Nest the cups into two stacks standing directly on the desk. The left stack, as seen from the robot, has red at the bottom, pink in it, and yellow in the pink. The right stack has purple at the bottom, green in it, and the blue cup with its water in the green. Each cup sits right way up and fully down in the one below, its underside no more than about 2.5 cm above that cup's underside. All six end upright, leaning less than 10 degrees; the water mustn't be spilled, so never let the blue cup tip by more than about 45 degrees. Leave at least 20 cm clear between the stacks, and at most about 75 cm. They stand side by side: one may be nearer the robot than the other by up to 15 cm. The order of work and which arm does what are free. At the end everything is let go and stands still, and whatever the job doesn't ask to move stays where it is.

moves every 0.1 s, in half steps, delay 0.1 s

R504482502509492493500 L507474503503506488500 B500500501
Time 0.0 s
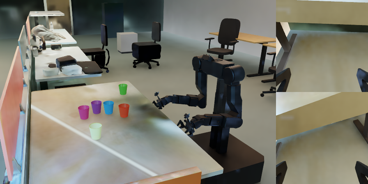C520 R527724768413536465475529592100e639723814 L571725665414539468464497593099e686721698

R509466504519482486500 L510446506505510476500
R500416506523478492500 L506390496501512483500
R493386506524478495500 L494358493498512488500
R493368501520480498500 L495352487498510490500
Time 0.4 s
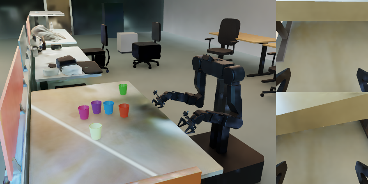C520 R530721769425554462468522592100e632722818 L575720666423559476469498595099e683720692

R495368502519480497500 L496358488499510493500
R495368507517480496500 L496362483496508494500
R492368508516482498500e368456536 L497364481496508494500
R491370511515484500500e328392628 L499366482498508495500e469342251
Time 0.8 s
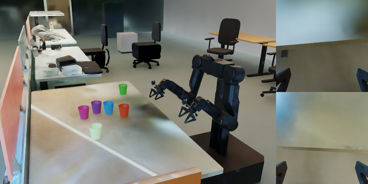C520 R530699770437566460457514589100e610715825 L576698665430569483475498597099e671713675

R494376515518484499500 L502372479493510491500e490256199
R494382530532482500500 L517384468484512480500e494226248
R495382524528482501500e364254623 L514376467485510485500
R498386516520482500500 L507384477493510491500
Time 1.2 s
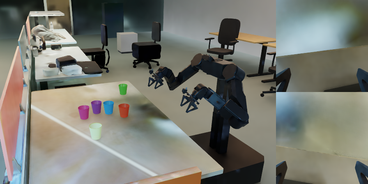C520 R528676773446574461449509586100e578682852 L577675660436576489480498598099e667676634

R498392521519484497500 L508394480496510488500e501334446
R492400525517488496500e475336539 L510400465496504490500e513348462
R484404532516492498500e492350536 L508404454494500493500
R485448526509498499500 L501448470
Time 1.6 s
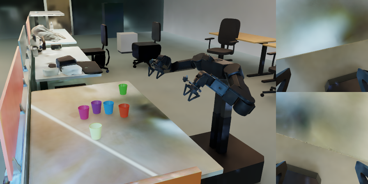C520 R530655776455581462438503579100e567648862 L580655657442581493487499599099e666646622

R486482512 L495482485e503470497
R497512503 L495500496e500486500
R500512500 L499496493
R500512500 L499492493
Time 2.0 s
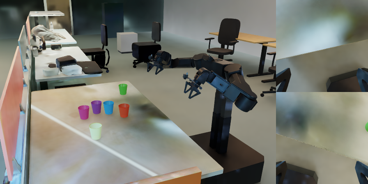C520 R528649778454581463438501579100e568639865 L580652655444582493487500599099e668640621

R500510500 L498492495
R498508499 L498494495
R498504499 L497498497
hold
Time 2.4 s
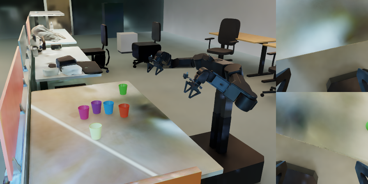C520 R528650778454581464439501579100e568639865 L580651654443582493487500599099e668639621

hold
B505500500
B510500500
B514499500
B518499500
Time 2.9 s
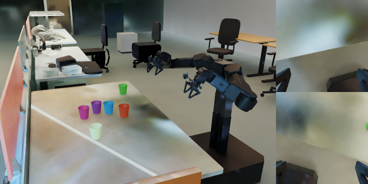C520 R527650778455581464439501579100e567639864 L579651654443582492487500599099e667639621

B520499500
B520499500
B521498500
B521498500
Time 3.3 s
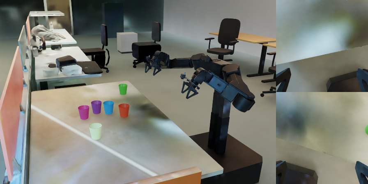C520 R523650776455581464438501579100e563640862 L574651652443582492487500599099e663639619

B521498500
B521498500
B520498500
B520498500
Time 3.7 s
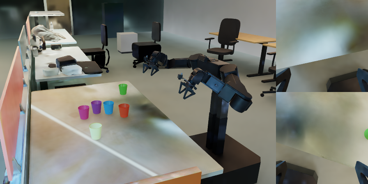C520 R518650775455581464438501579100e558640861 L570651650443582492486500599099e658639618

B520498500
B520498500
B521498500
B521498500
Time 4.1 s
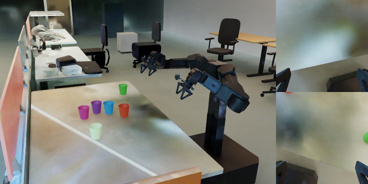C520 R513650773455581464438501579100e553640859 L565651649443582492486500599099e653639616

B521499500
B521499500
B520499500
B520498500
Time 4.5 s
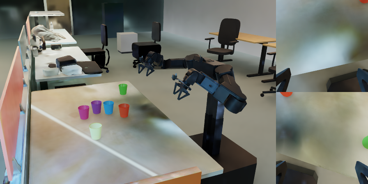C520 R509650771455581464438501579100e549640857 L560651647443582492486500599099e649639614

B520498500
B520498500
B520498500
B521498500
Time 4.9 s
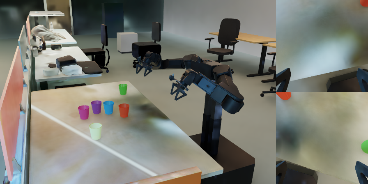C520 R504650770455581464438501579100e544640856 L556651645443582492486500599099e644639613

B521498500
B521498500
B521498500
B520498500
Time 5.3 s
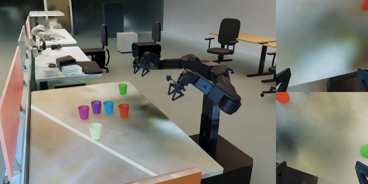C520 R499650768455581464438501579100e539640854 L551651644443582492486500599099e639639611

B520498500
B520498500
B520498500
B520498500
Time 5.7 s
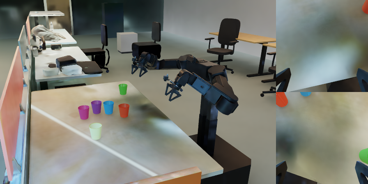C520 R495650766455581464438501579100e535640852 L546651642443582492486500599099e635639609

B520498500
B521498500
B521498500
B521499500
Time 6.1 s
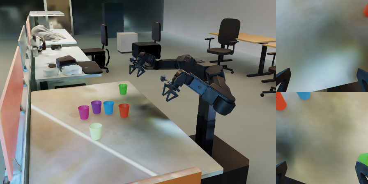C520 R490650765455581464438501579100e530640851 L542651641443582492486500599099e630639608

B521499500
B520499500
B520498500
B520498500
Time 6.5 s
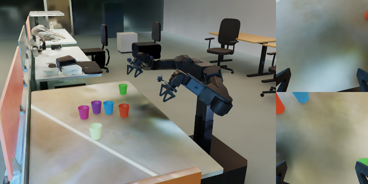C520 R485650763455581464438501579100e525640849 L537651639443582492486500599099e625639606

B520498500
B520498500
B521498500
B521498500
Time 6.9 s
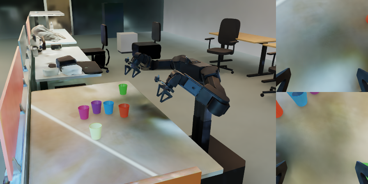C520 R480650761455581464438501579100e521640847 L532651637443582492486500599099e621639604

B521498500
B521498500
B520498500
B520498500
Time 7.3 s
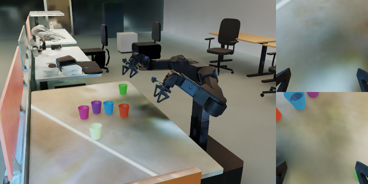C520 R476650760455581464438501579100e516640846 L527651635443582492486500599099e616639603

B520498500
B520498500
B520498500
B521498500
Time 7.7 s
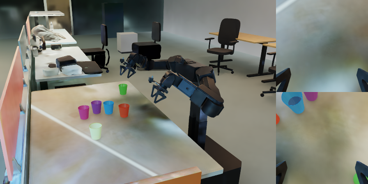C520 R471650758455581464438501579100e511640844 L523651634443582492486500599099e611639601

B521498500
B521499500
B521499500
B520499500
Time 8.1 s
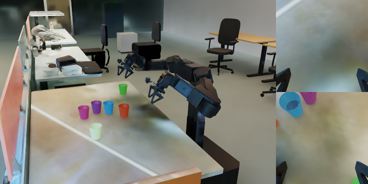C520 R466650756455581464438501579100e506640843 L518651632443582492486500599099e606639600

B520498500
B520498500
B520498500
B520498500
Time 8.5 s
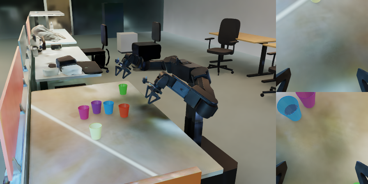C520 R462650755455581464438501579100e502640841 L513651630443582492486500599099e602639598

B521498500
B521498500
B521498500
B521498500
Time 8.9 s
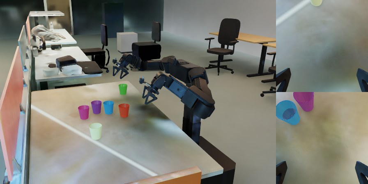C520 R457650753455581464438501579100e497640839 L509651629443582492486500599099e597639596

B520498500
B520498500
B520498500
B520498500
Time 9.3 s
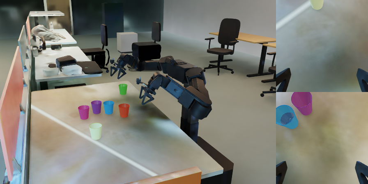C520 R452650751455581464438501579100e492640837 L504651627443582492486500599099e592639595

B521498500
B521498500
B521498500
B521498500
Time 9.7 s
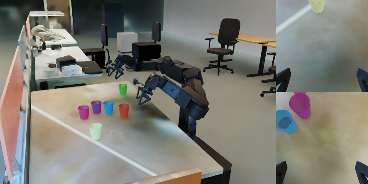C520 R448650750455581464438501579100e488640836 L499651626443582492486500599099e588639593

B520499500
B520499500
B520499500
B520498500
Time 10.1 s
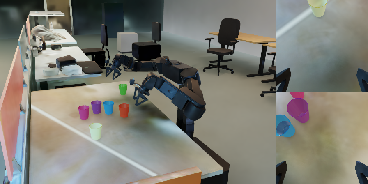C520 R443650748455581464438501579100e483640834 L495651624443582492486500599099e583639591

B515498500
B511498500
B506499500
hold
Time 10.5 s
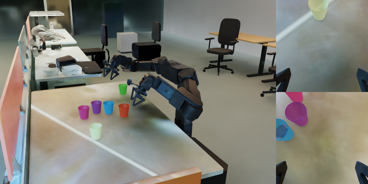C520 R439650747455581464438501579100e479640833 L491651623443582492486500599099e579639590

hold
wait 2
L495500522500504500500
L489500543500508500500
L482500570500514500500
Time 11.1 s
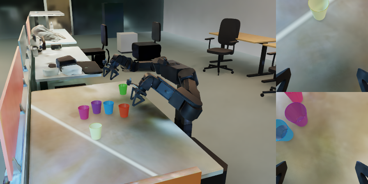C520 R439650747455581464438501579100e479640833 L490651623444582493486499599099e578639590

L480502585497518501500e443474507
L485500578497518501500e449470507
L489504578498518499500
L486510581498518499500
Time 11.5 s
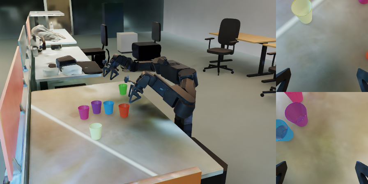C520 R439650747455581464438501579100e479640833 L486651636443582497493499600099e567635591

L484512586498520499500
L485514583500518500500e441474517
L485516578499516502500e445468518
L490516576496518500500
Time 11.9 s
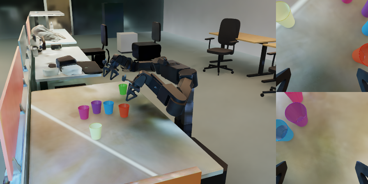C520 R439650747455581464438501579100e479640833 L482653650443582503502498600099e556634594

L488524582498520499500
L488530582498518499500
L488532575498516499500e443486528
L493538575501518498500e447484528
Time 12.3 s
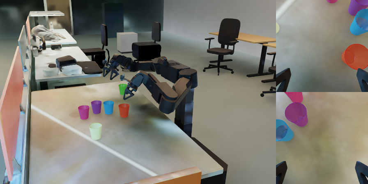C520 R439650747455581464438501579100e479640833 L478657663443582507512499599099e544632599

L493536569498518499500
L492536570498518499500
L492548570499518497500
L492552562501514498500
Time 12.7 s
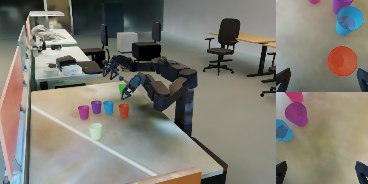C520 R439650747455581464438501579100e479640833 L475662676443581513523501597099e535631605

L493556549502510494500e465522527
L494540534500508494500e474510520
L498536521500504496500
L495532517501504498500
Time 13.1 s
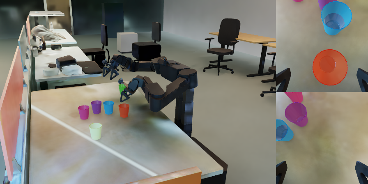C520 R439650747455581464438501579100e479640833 L473670685445582517529500596099e529634609

L499538519
L499536517
L500528515
L502524512501502498500
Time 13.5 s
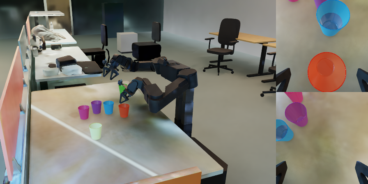C520 R439650747455581464438501579100e479640833 L472674687445582518531500595099e527636611

L501524507
L503526503
L503528503
L503528503
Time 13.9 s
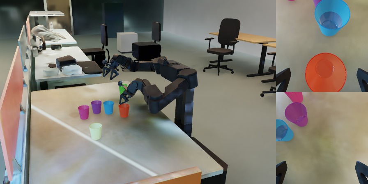C520 R439650747455581464438501579100e479640833 L472676688445582518531500595099e526638611

L503522503
L504516502
L503510503
L503510503
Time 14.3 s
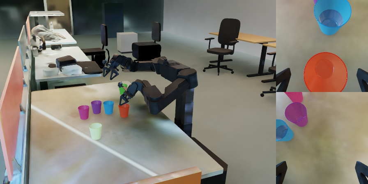C520 R439650747455581464438501579100e479640833 L472678688445582518531500595099e526639612

L503510503
L503510503
L503510503
L501506503
L499502502
hold
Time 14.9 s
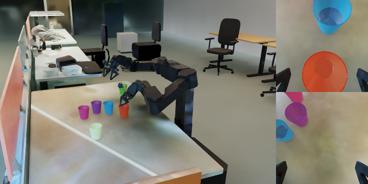C520 R439650747455581464438501579100e479640833 L472679688446582518531500595099e526640612

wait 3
L502510501
L503520503
L503532503
L503536503
L503532499
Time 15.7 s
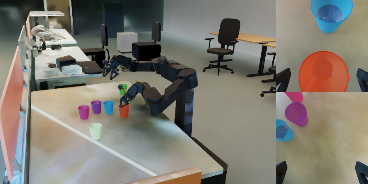C520 R439650747455581464438501579100e479640833 L472683689445582518531500595099e526642612

L503526497
L502510496500500500495
L500502496500500500495
L500500496500500500490
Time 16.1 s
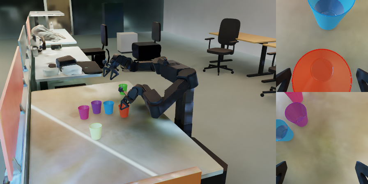C520 R439650747455581464438501579100e479640833 L473687689446582519532499595096e526645612

L498500495500498500490
L498500495500498500490
L500500496500500500490
L500500496500500500490
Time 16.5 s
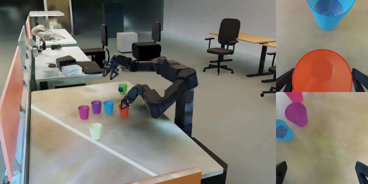C520 R439650747455581464438501579100e479640833 L473687689446582519532499595081e526645612

L500500494500498500490
L500500496500498500490
L501500498500500500495
L501500498500500500495
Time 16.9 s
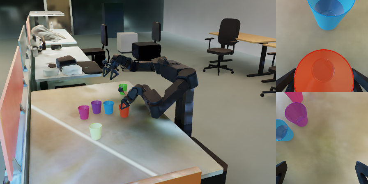C520 R439650747455581464438501579100e479640833 L473687689446582519532500595078e526645612

L500480496500500500495
L500462494500500500505
L492452468500494500500
L481444447500488504500
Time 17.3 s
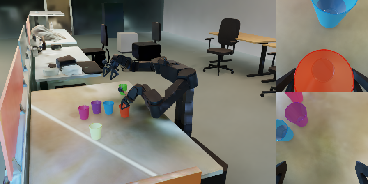C520 R439650747455581464438501579100e479640833 L473685687448583518531499595078e528644611

L483458458500490506500
L482474456498488504500
L481478447499486502500
L476474427500482504500e538494472
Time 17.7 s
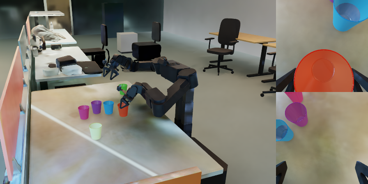C520 R439650747455581464438501579100e479640833 L471681679446583514524499597078e532641607

L473474419500480504500e539496473
L472482426500480504500
L478492428500482500500
L481496427500482500500
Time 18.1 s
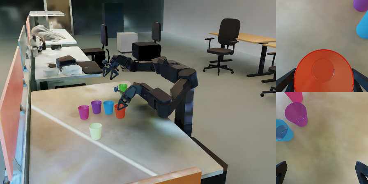C520 R439650747455581464438501579100e479640833 L467678664444582507512500599078e539640602

L479496424500480500500
L481496427502482501500
L480496429502482501500
L479496424502480501500
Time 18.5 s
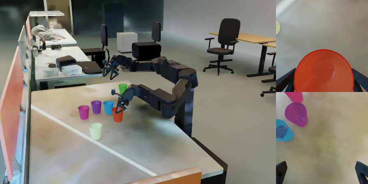C520 R439650747455581464438501579100e479640833 L464677650443582500500500600078e545639599

L478498428500482500500e518508492
L480498429500482500500e516510494
L479498435502482501500
L484496444502486501500
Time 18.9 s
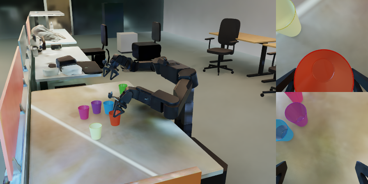C520 R439650747455581464438501579100e479640833 L460678636444582493488500599078e549640597

L487494458501490503500
L491504470502492501500
L492510477
L494512482500496500500
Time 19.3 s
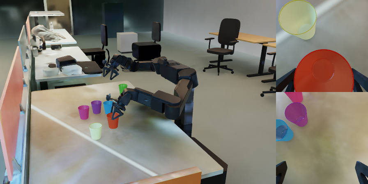C520 R439650747455581464438501579100e479640833 L458678628444582490482500598078e551640597

L496508483
L496504490
L496508494
L497510497
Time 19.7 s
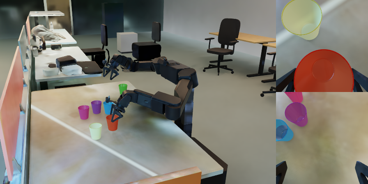C520 R439650747455581464438501579100e479640833 L458680625444582489480500598078e551641596

L499514502
L499512502
L499506502
hold
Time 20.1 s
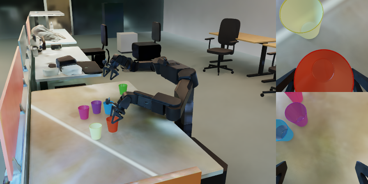C520 R439650747455581464438501579100e479640833 L458683625444582489480500598078e551642596

L497498501
hold
hold
hold
L497498503
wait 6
L499510502
L499522502
L501530503
Re503464508 L503532503
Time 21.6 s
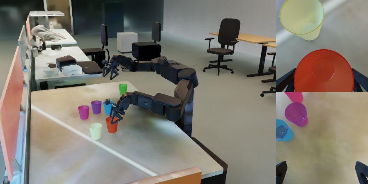C520 R439650747455581464438501579100e479639833 L457684625443582488480500598078e552643597

Re503464508 L502518501501500498522
R497492512506502502500 L502512501501500498522
R499492502 L502508501501500498516
R502498496 L504506502
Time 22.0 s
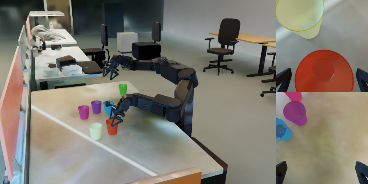C520 R439651747455582465439500579100e479636834 L457686625444582489480500598098e552644597

R502500496 L503508503
L503506503
L503506503
R508498518500508500500 L501478503
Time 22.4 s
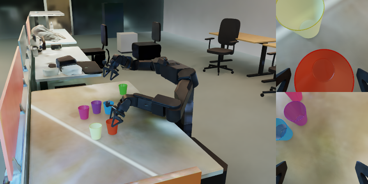C520 R439651747455582465438500579100e480635834 L457687625444582489480500598099e552644597

R515500537500516500500 L499450502
R526500558501522503500 L487436510498506504500
R533502568501524503500e548462546 L473426519500510506500
R529506549504516502500e539460536 L479450519500508504500
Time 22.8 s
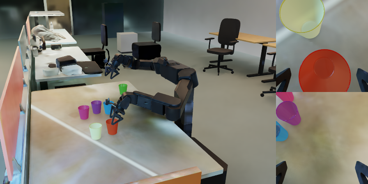C520 R441651754451582470450502586100e483633838 L457682625446583490482500598099e551642597

R526504548506514500500 L465464531500512504500
R525506543502516501500 L452472538499518502500
R528510553502520501500 L441470547501518503500
R527512555502520501500e543474531 L442474545501516503500e450502527
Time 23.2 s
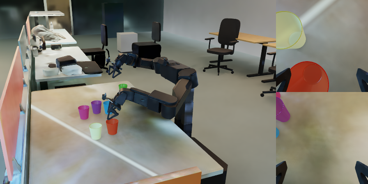C520 R445651764447582477462501592100e490628844 L451678634444583497493500600099e545640599

R528516548502518501500e540474528 L444482542499518502500e452504528
R529512551504518502500 L438482546500518504500
R520510534502512501500 L459490526500510500500
R521514533502512501500 L459490526500510500500
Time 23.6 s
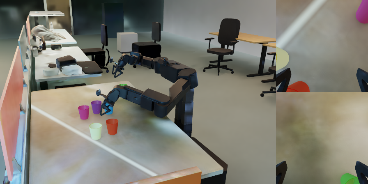C520 R450653774445582485475501597100e498625849 L440676644444583505507499600099e535641605

R522520542500516500500 L450484536499516502500
R527524550503518499500 L440484546499518502500
R524526536504512495500 L456486532499510502500
R522526531503512497500 L457488525499510502500
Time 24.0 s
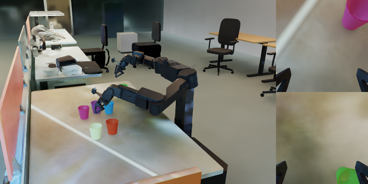C520 R452655782442581491486501599100e503624852 L432676652445583511519499598099e528640611

R523530538502516496500 L452488532499516502500
R528534548503520497500 L439486542500516500500e450492548
R522526535503514497500 L455484531500510500500e463494537
R521530528503510497500 L452484526501508503500
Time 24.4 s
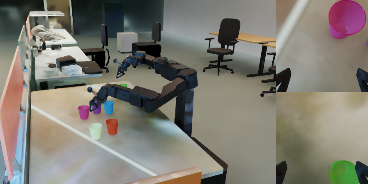C520 R456659789442581498499501600100e508623854 L424676661447583518531499595099e520639618

R521534537501516498500 L449488529499514502500
R531544545502520494500 L437484537499516502500
R524530532502512496500 L454478528500510504500
R522534526502512494500 L456484523499508502500
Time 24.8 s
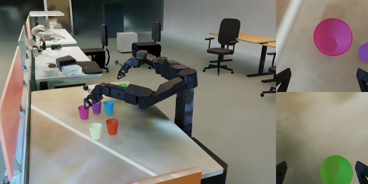C520 R459665796442581505511501599100e512622856 L415676670449582525543499590099e512638628

R518532534503516499500 L454490522500512500500
R524542531502514494500 L447486530500510500500
R519526527503512499500 L458484524499508502500
R513522521502510501500 L467492506
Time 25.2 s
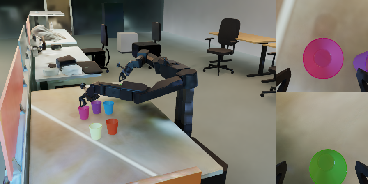C520 R462671802444582511520500598100e515621857 L407676678452582531553498585099e505635639

R506524516501508503500 L473498497499498502500
R505526513502508501500 L478506500499500502500
R504522510500508500500 L482506506498502499500
R502514512502508501500 L486498503
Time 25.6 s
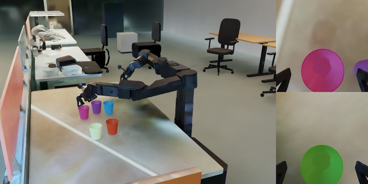C520 R464676804445583513523500597100e518621858 L403678681453582533555498584099e501634646

R497504512501506503500 L487488495
R497502507 L491488490
R498504504 L494490489
R500512504 L495496491
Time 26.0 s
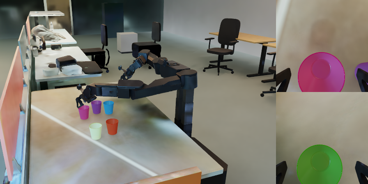C520 R465679805444582515525500597100e518621858 L402680682454582533555497584099e499633650

R498510504 L497498497
R498504506 L498498495
R498498504 L497492497
R497496503 L499492497
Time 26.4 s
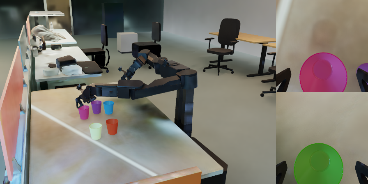C520 R465681805445582515525500597100e517621858 L401680681453582533554498584099e499633650

R497496503 L499492497
R497498503 L499492497
R498498504 L499492497
R499496502 L499490497
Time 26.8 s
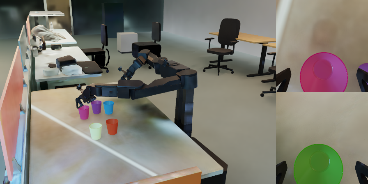C520 R464681805445582515526500597100e517621858 L401681681453582532554498584099e499633650

R501496503 L500492500
R499496502 L500494500
R499496502 L500494500
L500494500
L500494500
L500494500
L499494502
L499494502
L500496500
L499494497
L499496502
L500494500
L499494497
L500494500
R500498496 L500500500
R498500490 L500506500
R498510488 L502514501
R499522487 L501522503
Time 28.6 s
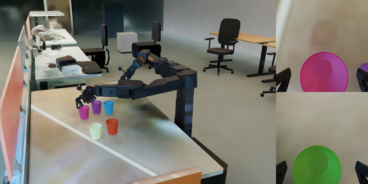C520 R464680806444581516527500596100e518622858 L401681681453582532554499584099e499633650

R504526491 L502530501
R504532491 L502526496
R506536492 L504528495
R508534492 L504526495
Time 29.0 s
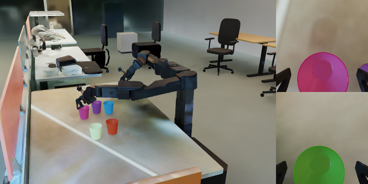C520 R464682805444581515527500596100e517624858 L402683682453582532555499584099e499636650

R508532492 L504524495
R506526492501500498495 L503520497502500501495
R505520493501500498495 L502516501502502501495
R505514493501500498490 L500512500502500501490
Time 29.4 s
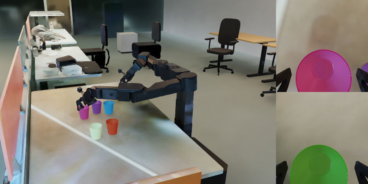C520 R464685805444582515527500596096e517627858 L402685681453582532555499584096e500638649

R505506493500500500490 L500508496502498501490
R503504493500500500490 L502506496503500499490
R503504493500500500490 L503508499501500498490
R505506493501500498490 L500506496503498499490
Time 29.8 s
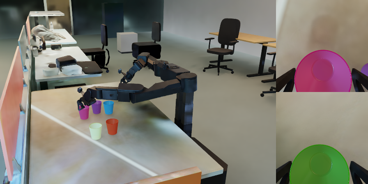C520 R464686805444582515527501596081e517628858 L402686681453582532555500583081e500639649

R504504495503500499490 L501506498502500501490
R502504494503500499490 L502508496500500500490
R505506493501500498495 L502504496501500498495
R504504495501502498495 L502504496501498498495
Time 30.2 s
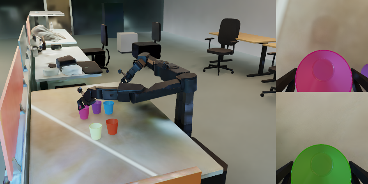C520 R464686805444581515527500596078e517628858 L402685681452582532555500583078e500639649

R503500497501498498495 L500484500500498500495
R503492497501498498505 L501484503500500500505
R503488499 L501490503
R498480499501502503500e498478499 L499492502e498480504
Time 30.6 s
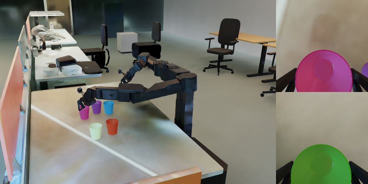C520 R465686805446583514525500597079e517628858 L402686680453583531554499584078e500639648

R496480500e494472498 L499472502e499470502
R494470504e496468498 L502472496e499466502
R495464502e496464498 L500470500e499464502
R495460502e498462499 L500476500e499466502
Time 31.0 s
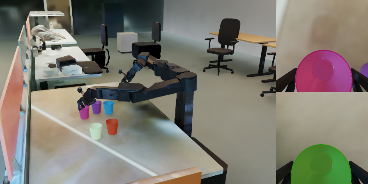C520 R466686804446583514525500597079e516627858 L402685681452582532555499584078e500638648

R491456501e500462500 L501476498e498468504
R485416489500492506500e502464501 L504450495500494500500e507466483
R479380478500482506500e502466501 L508424492501486498500e512462470
R478372450500474504500e472478490 L521402487497486501500
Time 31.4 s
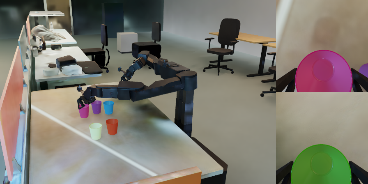C520 R464679804446583513523500597079e515624857 L402681679452583530550498587078e501635647

R472376426502468505500e442492478 L524388488500486506500
R471410412498470499500e421496467 L537402489500490504500
R461434428498480504500e426484463 L536406487500492504500
R456446443500486506500 L533420488501494507500e527490455
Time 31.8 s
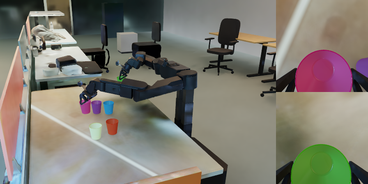C520 R461663790445584501503500600079e506624853 L407669672449583521537499593078e506631636

R464466457500490506500 L524454499e517504470
R470484457498492504500 L528470496503496503500
R464482450498490504500 L538488481501492498500
R459480431498484504500e439476453 L545484471500492500500
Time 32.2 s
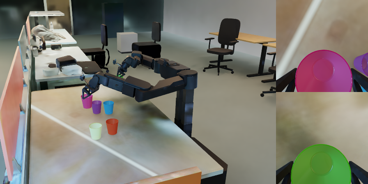C520 R456659779445583496493500600079e496622847 L412659668445582518531500595078e510629629

R467478454498492506500e462474467 L533488483
R467476458501492509500 L533492488502496501500
R463486448500490504500 L538494481503490499500
R459490431499486502500 L546494472502490501500
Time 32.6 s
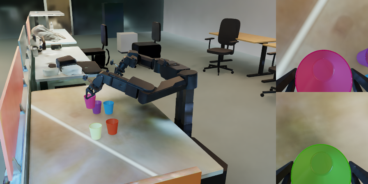C520 R451657768445583491484500599079e488619840 L419657662445582514523500597078e515629622

R467492454498490504500 L532494481
R467492458498492504500e475484472 L534496481500494500500
R465492449497490501500e471482466 L539500475500490500500
R457480432500486506500 L545498469499490502500
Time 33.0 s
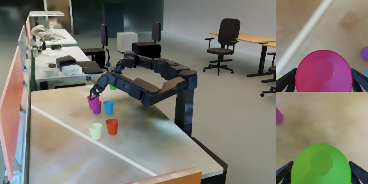C520 R446659757447584486474500597079e480619833 L425656655444582509515499599078e521630616

R465478455498492506500 L533500479e528490475
R466486458497494503500 L532498481500494500500e527486477
R463488448497490503500 L540500476499490497500
R459492431499486502500 L544486467497490501500
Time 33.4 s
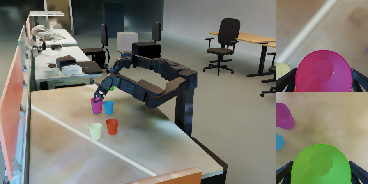C520 R441657746447582480465500594079e475618826 L432658648444583505507498600078e527631611

R470492453499492502500 L532486481
R466490456497494501500 L530488480497494503500
R463492448497490501500e478490465 L537490474499490502500
R456492434497488501500e474492452 L547492465499490502500e542482472
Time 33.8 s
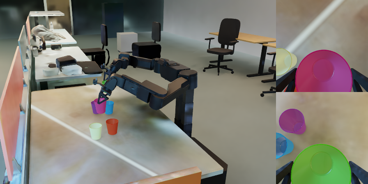C520 R436657735450583475455500589079e470619818 L438657642443582501499499600078e533630606

R466490458501494503500 L533494477499494502500e532478481
R463488459498494504500 L533494479496494498500
R460486446498488504500 L535486478497492501500
R456488434498488504500 L543488470499490502500
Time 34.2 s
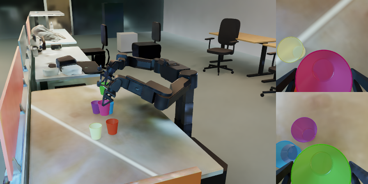C520 R432657724452583470446500584079e466619811 L445657635444582496491499600078e539628602

R465492455 L532490474499492502500
R466494458497494501500 L528492479499494502500
R464492452497490501500 L529494482498494499500e527480487
R463492450498492499500 L533496479498494499500e530478486
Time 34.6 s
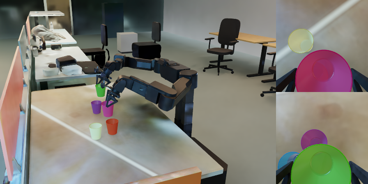C520 R427657713455582466439499579079e462619803 L451657629444582492484499599078e545628599

R469492461498496499500 L527492483497494501500
R470498472497500501500 L519496491
R474504480497500501500 L514502497
R479508483 L512506496
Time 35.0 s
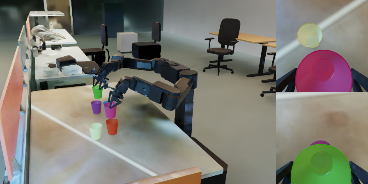C520 R423657705457583463434500576079e460619797 L456657625444582489479500598078e550626597

R482504486499500502500 L512508496501500498500
R483500489 L511510500
R486504496 L507516503
R487508501 L504522506e501496498
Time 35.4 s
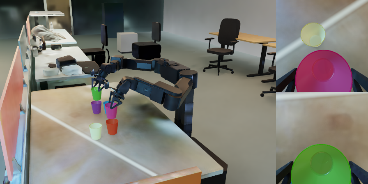C520 R422659702458583462433500574079e459621794 L457657623443581488479500598078e551626596

R490512502 L504524506e500496500
R490508502e497514501 L507518505
R490504504e497512501 L504504506
R493498501 L503500508
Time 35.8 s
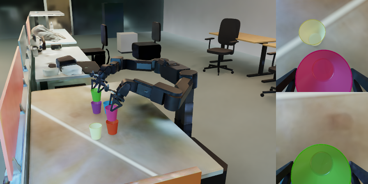C520 R421662702458583462433500575079e459622794 L457661623444582488479500598078e552627596

R491490501 L502500505
R491486501 L504500506
R491488501 L504500506
R491488501 L504500506
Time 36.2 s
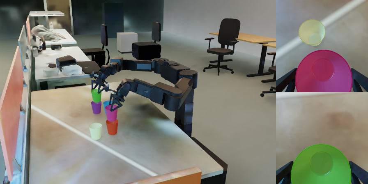C520 R422663702458583462433500575079e459624794 L457661624444582488479500598078e552627596

R491488501 L502500505
R493492501
R496492500
R498494499
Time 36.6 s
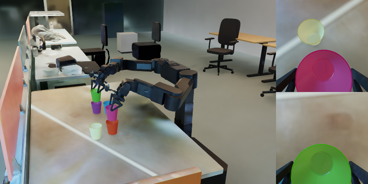C520 R421662702458582463434500575079e459624794 L457661624444582489480500598078e552627596

R498494499
R500496500
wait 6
R501504498 L499504502
R501512498 L498512504
R503526499 L498526504
R504542502 L498536504
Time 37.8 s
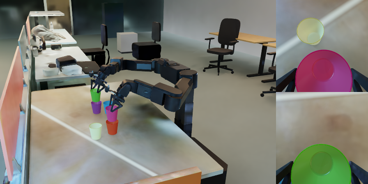C520 R420662702456581462434500575079e459624794 L457663624444582489480499598078e552628596

R504558502 L501544503
R503558503 L501546503
R502562505 L500544500
R503562503 L499542497
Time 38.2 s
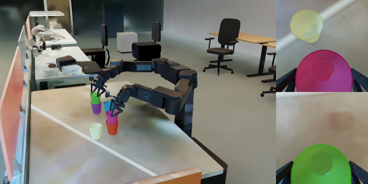C520 R420670701456581461434500575079e458629793 L457672625444582490480499598078e551632596

R503554503 L499536497
R503546503 L500530496
R501532503e500524500 L498518495
R501526503e500520500 L496510494e499516502
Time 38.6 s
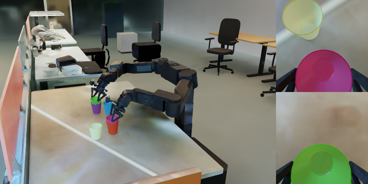C520 R420678701456581462434500575079e458633793 L458680625444583490480498598078e551636596

R501518503500500496522 L496502494497498501522e499512502
R499508502501500498522 L496504498500498500522
R497504503501502498515 L496498498500500500516
R498506504 L493494497
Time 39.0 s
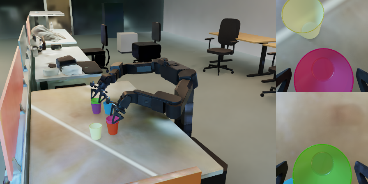C520 R420680701457582462433500574098e458635793 L458681625444582489480499598098e552638596

R498506504 L493494495
R500506504 L494494498
R498506504 L495496496
R501484503 L494474498
R501462503 L496454498
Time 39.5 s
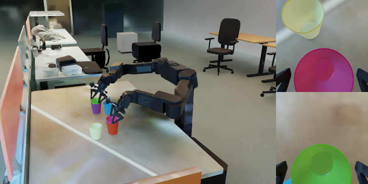C520 R420681701457582462433500575099e458635793 L458682625445583489480499598099e551638596

R503432499497502501500 L490424498498496504500
R502402496496504505500 L483398495497494507500
R518408494496506505500 L464408487499492508500
R541428489497504503500 L450432475500490506500
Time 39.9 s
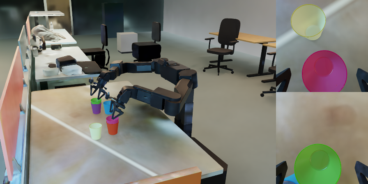C520 R420672703456583465438500578099e458631793 L457672624446583488477500597099e550633597

R565466484499500502500 L439466459499486502500
R574484483498500504500 L433482453499486502500
R568494487501498503500e496502483 L440490456499486502500
R566512488501498503500 L445506455499486502500e464510520
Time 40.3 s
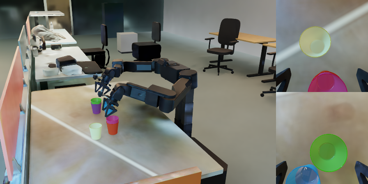C520 R429667702454582467443501582099e458628791 L447668619447583484470499595099e543631600

R560526491499502502500 L449514461499488502500e466516520
R560536491500500500500 L455526468504488502500
R544524492 L474524478503490499500
R530520495 L484518480500492500500
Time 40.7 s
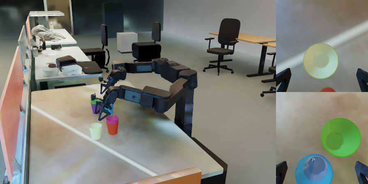C520 R438671701452582468446501584099e457631787 L438671613447582480464500593099e537633603

R520522500502500501500 L484514487
R522528500 L486522492
R521522496 L488522493501496498500
R519516497 L490512492
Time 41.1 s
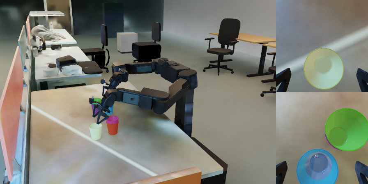C520 R441675701452582469447500585099e457633785 L435676610447582478462500592099e535635605

R513510499 L492504494
R512510498 L497508497
R508512497 L498512499
R507516499 L499514502
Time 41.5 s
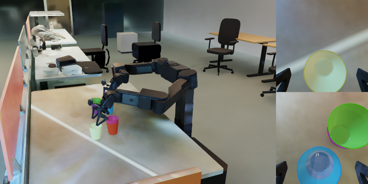C520 R442677701452582469446500584099e457635785 L434678609448582478460500592099e534636605

R509516499 L497512501
R507508499 L498504499
R505502498e501510498
R505500498 L498496499
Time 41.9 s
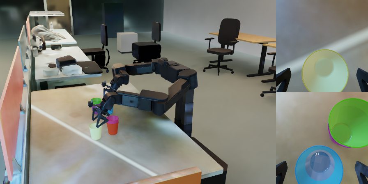C520 R442679701451582469446500584099e457637785 L434680609448582478460500592099e534638606

R507502499 L498496499
R505496498 L498496499
R505494498 L498496499
R503494497 L497496501
R503494499 L497496501
R503494499
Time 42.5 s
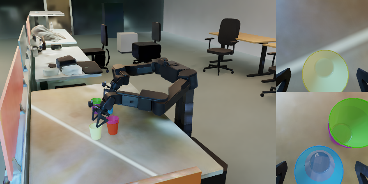C520 R442680701451582469446500584099e457638785 L434680609448582478460500592099e534638606

R503494499
R502496501
R500496500
R500496500
R500496500
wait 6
R501506498 L501506503
R502514496 L500514504
R503526499 L500526504
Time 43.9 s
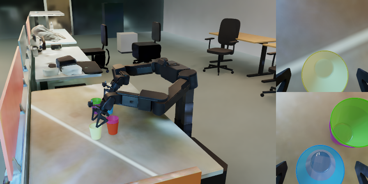C520 R443680700452582469446500584099e457639785 L434681609448582478460500592099e533638606

R506538502 L498530506
R504534506 L498526504
R502524505 L497518503
R500514504502502501495 L497504503500500500495
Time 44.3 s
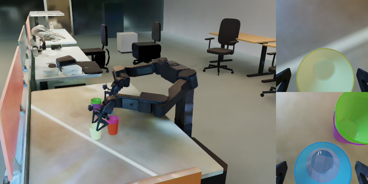C520 R444685700452582468445501584099e457642784 L434686609448582477460500592099e533641606

R500510504502502501495 L497498503502500501495
R501508503502500501490 L498496504502500501490
R501508503502500501490 L498496504500500500490
R501508503503500499490 L500500504500500500490
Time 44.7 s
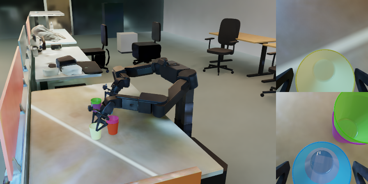C520 R444685700452582469446500584088e457643784 L434687609448582478460500592089e533642606

R503508503503500499490 L500500504500502500490
R501504503500500500490 L500500504500502500490
R500502500500500500490 L501498503500500500490
R501502503501500498495 L501498503500500500495
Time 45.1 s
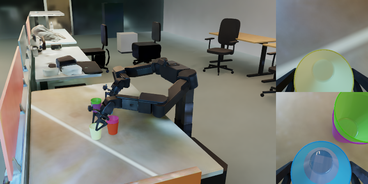C520 R444686700451582469446500584079e457643784 L433687609447582478460500592078e533642606

R501502503501500498495 L500498504500502500495
R499478502500500500495 L498472504500502500495
R499456502500500500505 L500448500500500500505
R498416499500496500500 L499406502499506502500
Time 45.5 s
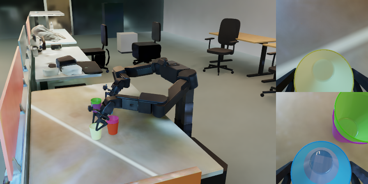C520 R444686701453583469446500584079e457641784 L434686610449583478460499592078e533641606

R493378497498492506500 L497368501498510506500
R485350494494492510500 L502346501497512507500
R486350498492494508500e506406522 L509352499500512506500e521436487
R478364502493494506500 L520370508500510504500e525448487
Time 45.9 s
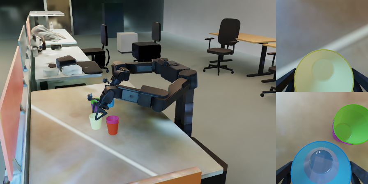C520 R446669700456584469441500581079e457630785 L435667611448584482466500594078e535631605

R467372501493494506500 L529380514500508506500
R439400507493498506500 L546410526497510507500
R418424509493502506500e514450534 L558438533497510507500
R436454512495506502500e512458524 L544470525498508504500
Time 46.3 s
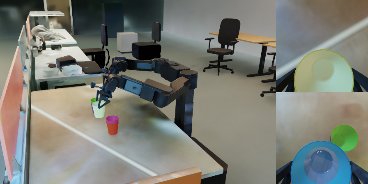C520 R442653699459584464434500575079e458620789 L441651614447583485471499596078e539625602

R433464515498506506500 L543482531498510504500
R436478508498500506500 L551490534498508504500e540478482
R429486514497502503500 L559492535498510504500e545476480
R441488517 L547492522496508500500
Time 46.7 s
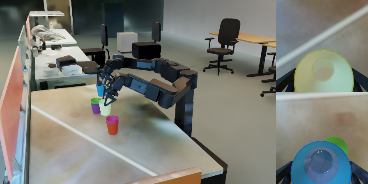C520 R431650699458582462432499574079e459617792 L450652620445583488476498597078e545625599

R455500514496506498500 L530490521498506504500
R466500508 L525494519498504504500
R471500507e501494507 L524502514
R474496506e503490508 L520504508e518484494
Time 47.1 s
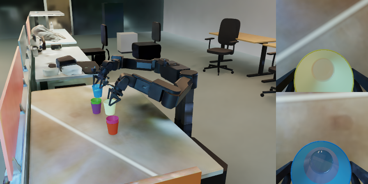C520 R425653700458583462433500574079e459619793 L455652624444582488478499598078e550624597

R474494511499502502500 L518508508500504500500e515482495
R480486511 L516502502
R485488511 L506484500
R488492508 L503488499
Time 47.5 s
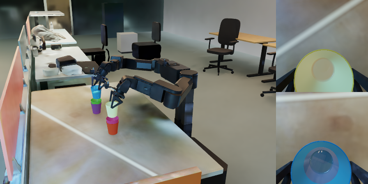C520 R423655701458583462432500574079e459620793 L458656625445583489479499598078e551623597

R491498507 L504496502
R491500507 L504500500
R491494507 L504498500
R492488508 L505498498
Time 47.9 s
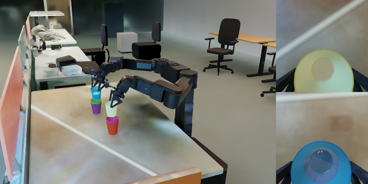C520 R422657700459583462432500574079e459621793 L457656625444582489480499598078e551623596

R492484508 L505498498
R492484508 L505496498
R491484507 L505496498
R491484507 L505496498
R493484506 L502496501
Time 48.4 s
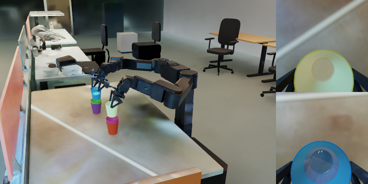C520 R422658701458583462433500574079e459621793 L458656625444582489480499598078e552623596

R494488504 L502496501
R497490501
R497490501
R498490499
R498490499
R498490499
R498490499
R498492499
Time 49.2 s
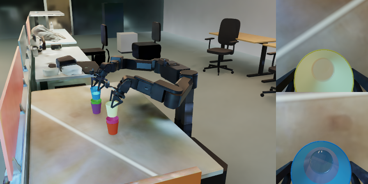C520 R422657702458582462433500574079e459621794 L458656625444582489480499598078e552623596

R500494500
R500494500
R501496498
hold
hold
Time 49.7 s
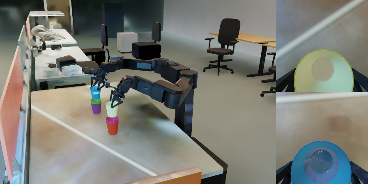C520 R421657702458582462433500575079e459621794 L458656625444582489480499598078e552624596

hold
R500506500 L500506500
R499514502 L501514498
R501530503 L501530498
R501546503 L503546499
R505564504 L502558501
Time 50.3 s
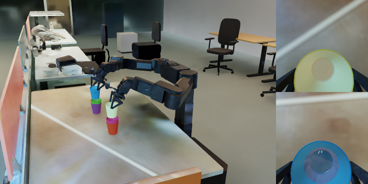C520 R420657701456581461434500575079e459621794 L458659625443581489480499598078e552625596

R507572505 L502556501
R506570507 L500556500
R507568505 L501554498
R507560503 L501546498
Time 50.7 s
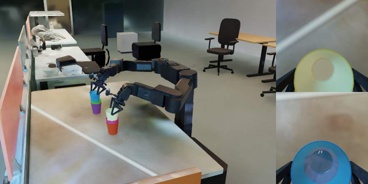C520 R420667701456581461434501575079e459626794 L458669625443582490480498598078e552630596

R507554503 L501540498
R507542503 L499526497
R507534503e500524500 L499520497
R506524502503498497521e500520500 L497510497497498501522
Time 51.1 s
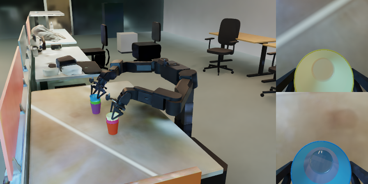C520 R420673702456581461434500575079e458630794 L458676625444582490480498598078e552633596

R509518499502498496521 L497506497498498499522
R507512499501500498515 L498506499498500499516
R509514499 L498504499
R509516499 L498504499
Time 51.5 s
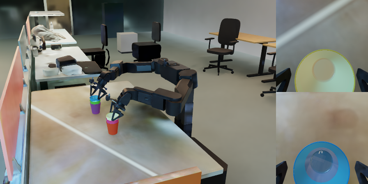C520 R420674702456581461434500575099e458632794 L458676625444582489479499598099e552634596

R508516501 L498504499
R507514499
R504490500 L498482499
R504466500 L498460499
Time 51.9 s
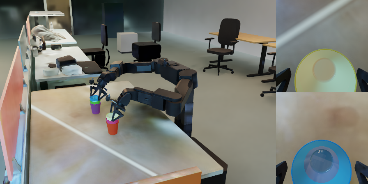C520 R420676702457582462434500575099e458632794 L458677625444582489479499598099e552634596

R503432499 L496426500
R500402496 L494396500e502462501
R506392500496498505500 L501390503500500506500e507460499
R514404508 L510396508501502507500
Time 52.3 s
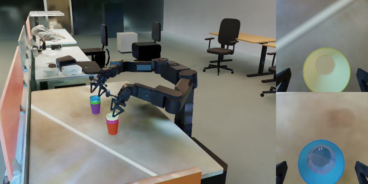C520 R421666703458583463434500575099e459627794 L460668624447584488479500598099e552630596

R519438512 L515422511500502506500
R514462514 L516448509500502506500
R514482512 L518474503
R515484511 L516476504
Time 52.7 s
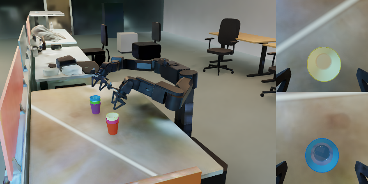C520 R423657705457582462434500575099e460622796 L462658625445583488479500598099e554626595

R513480510 L516472504
R513478510 L515470506e516470498
R510476508 L512472503e516468498
R507480505 L507474499
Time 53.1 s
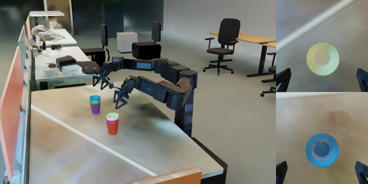C520 R425656706457582462434500575099e460622798 L464657626445583489480499598099e556624595

R503484503 L504484502
R503484503 L504486502
R501484503 L504486502
R501486503 L502484501
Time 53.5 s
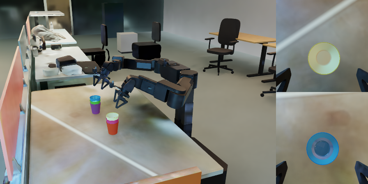C520 R426655707457582462433500575099e461622799 L465656626445583489480500598099e556623595

R502492501 L500486500
L500490500
L502496501
L502496501
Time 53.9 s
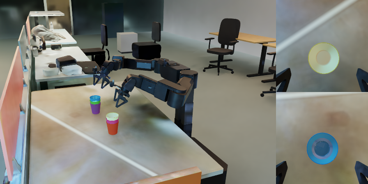C520 R426654707457582462433500575099e461621799 L465655626444582489480500598099e557622595

L500496500
hold
L500496500
hold
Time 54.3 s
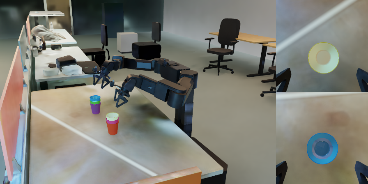C520 R426654707457582462433500575099e461621799 L465655626444582489480500598099e557622595

hold
hold
hold
hold
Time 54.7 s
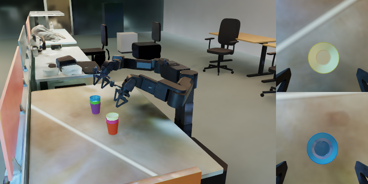C520 R426654707457582462433500575099e461621799 L465655626444582489480500598099e557622595

hold
hold
hold
hold
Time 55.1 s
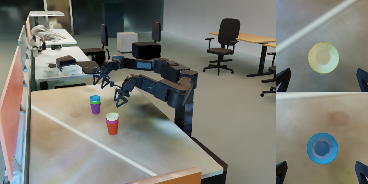C520 R426654707457582462433500575099e461621799 L465655626444582489480500598099e557622595

done
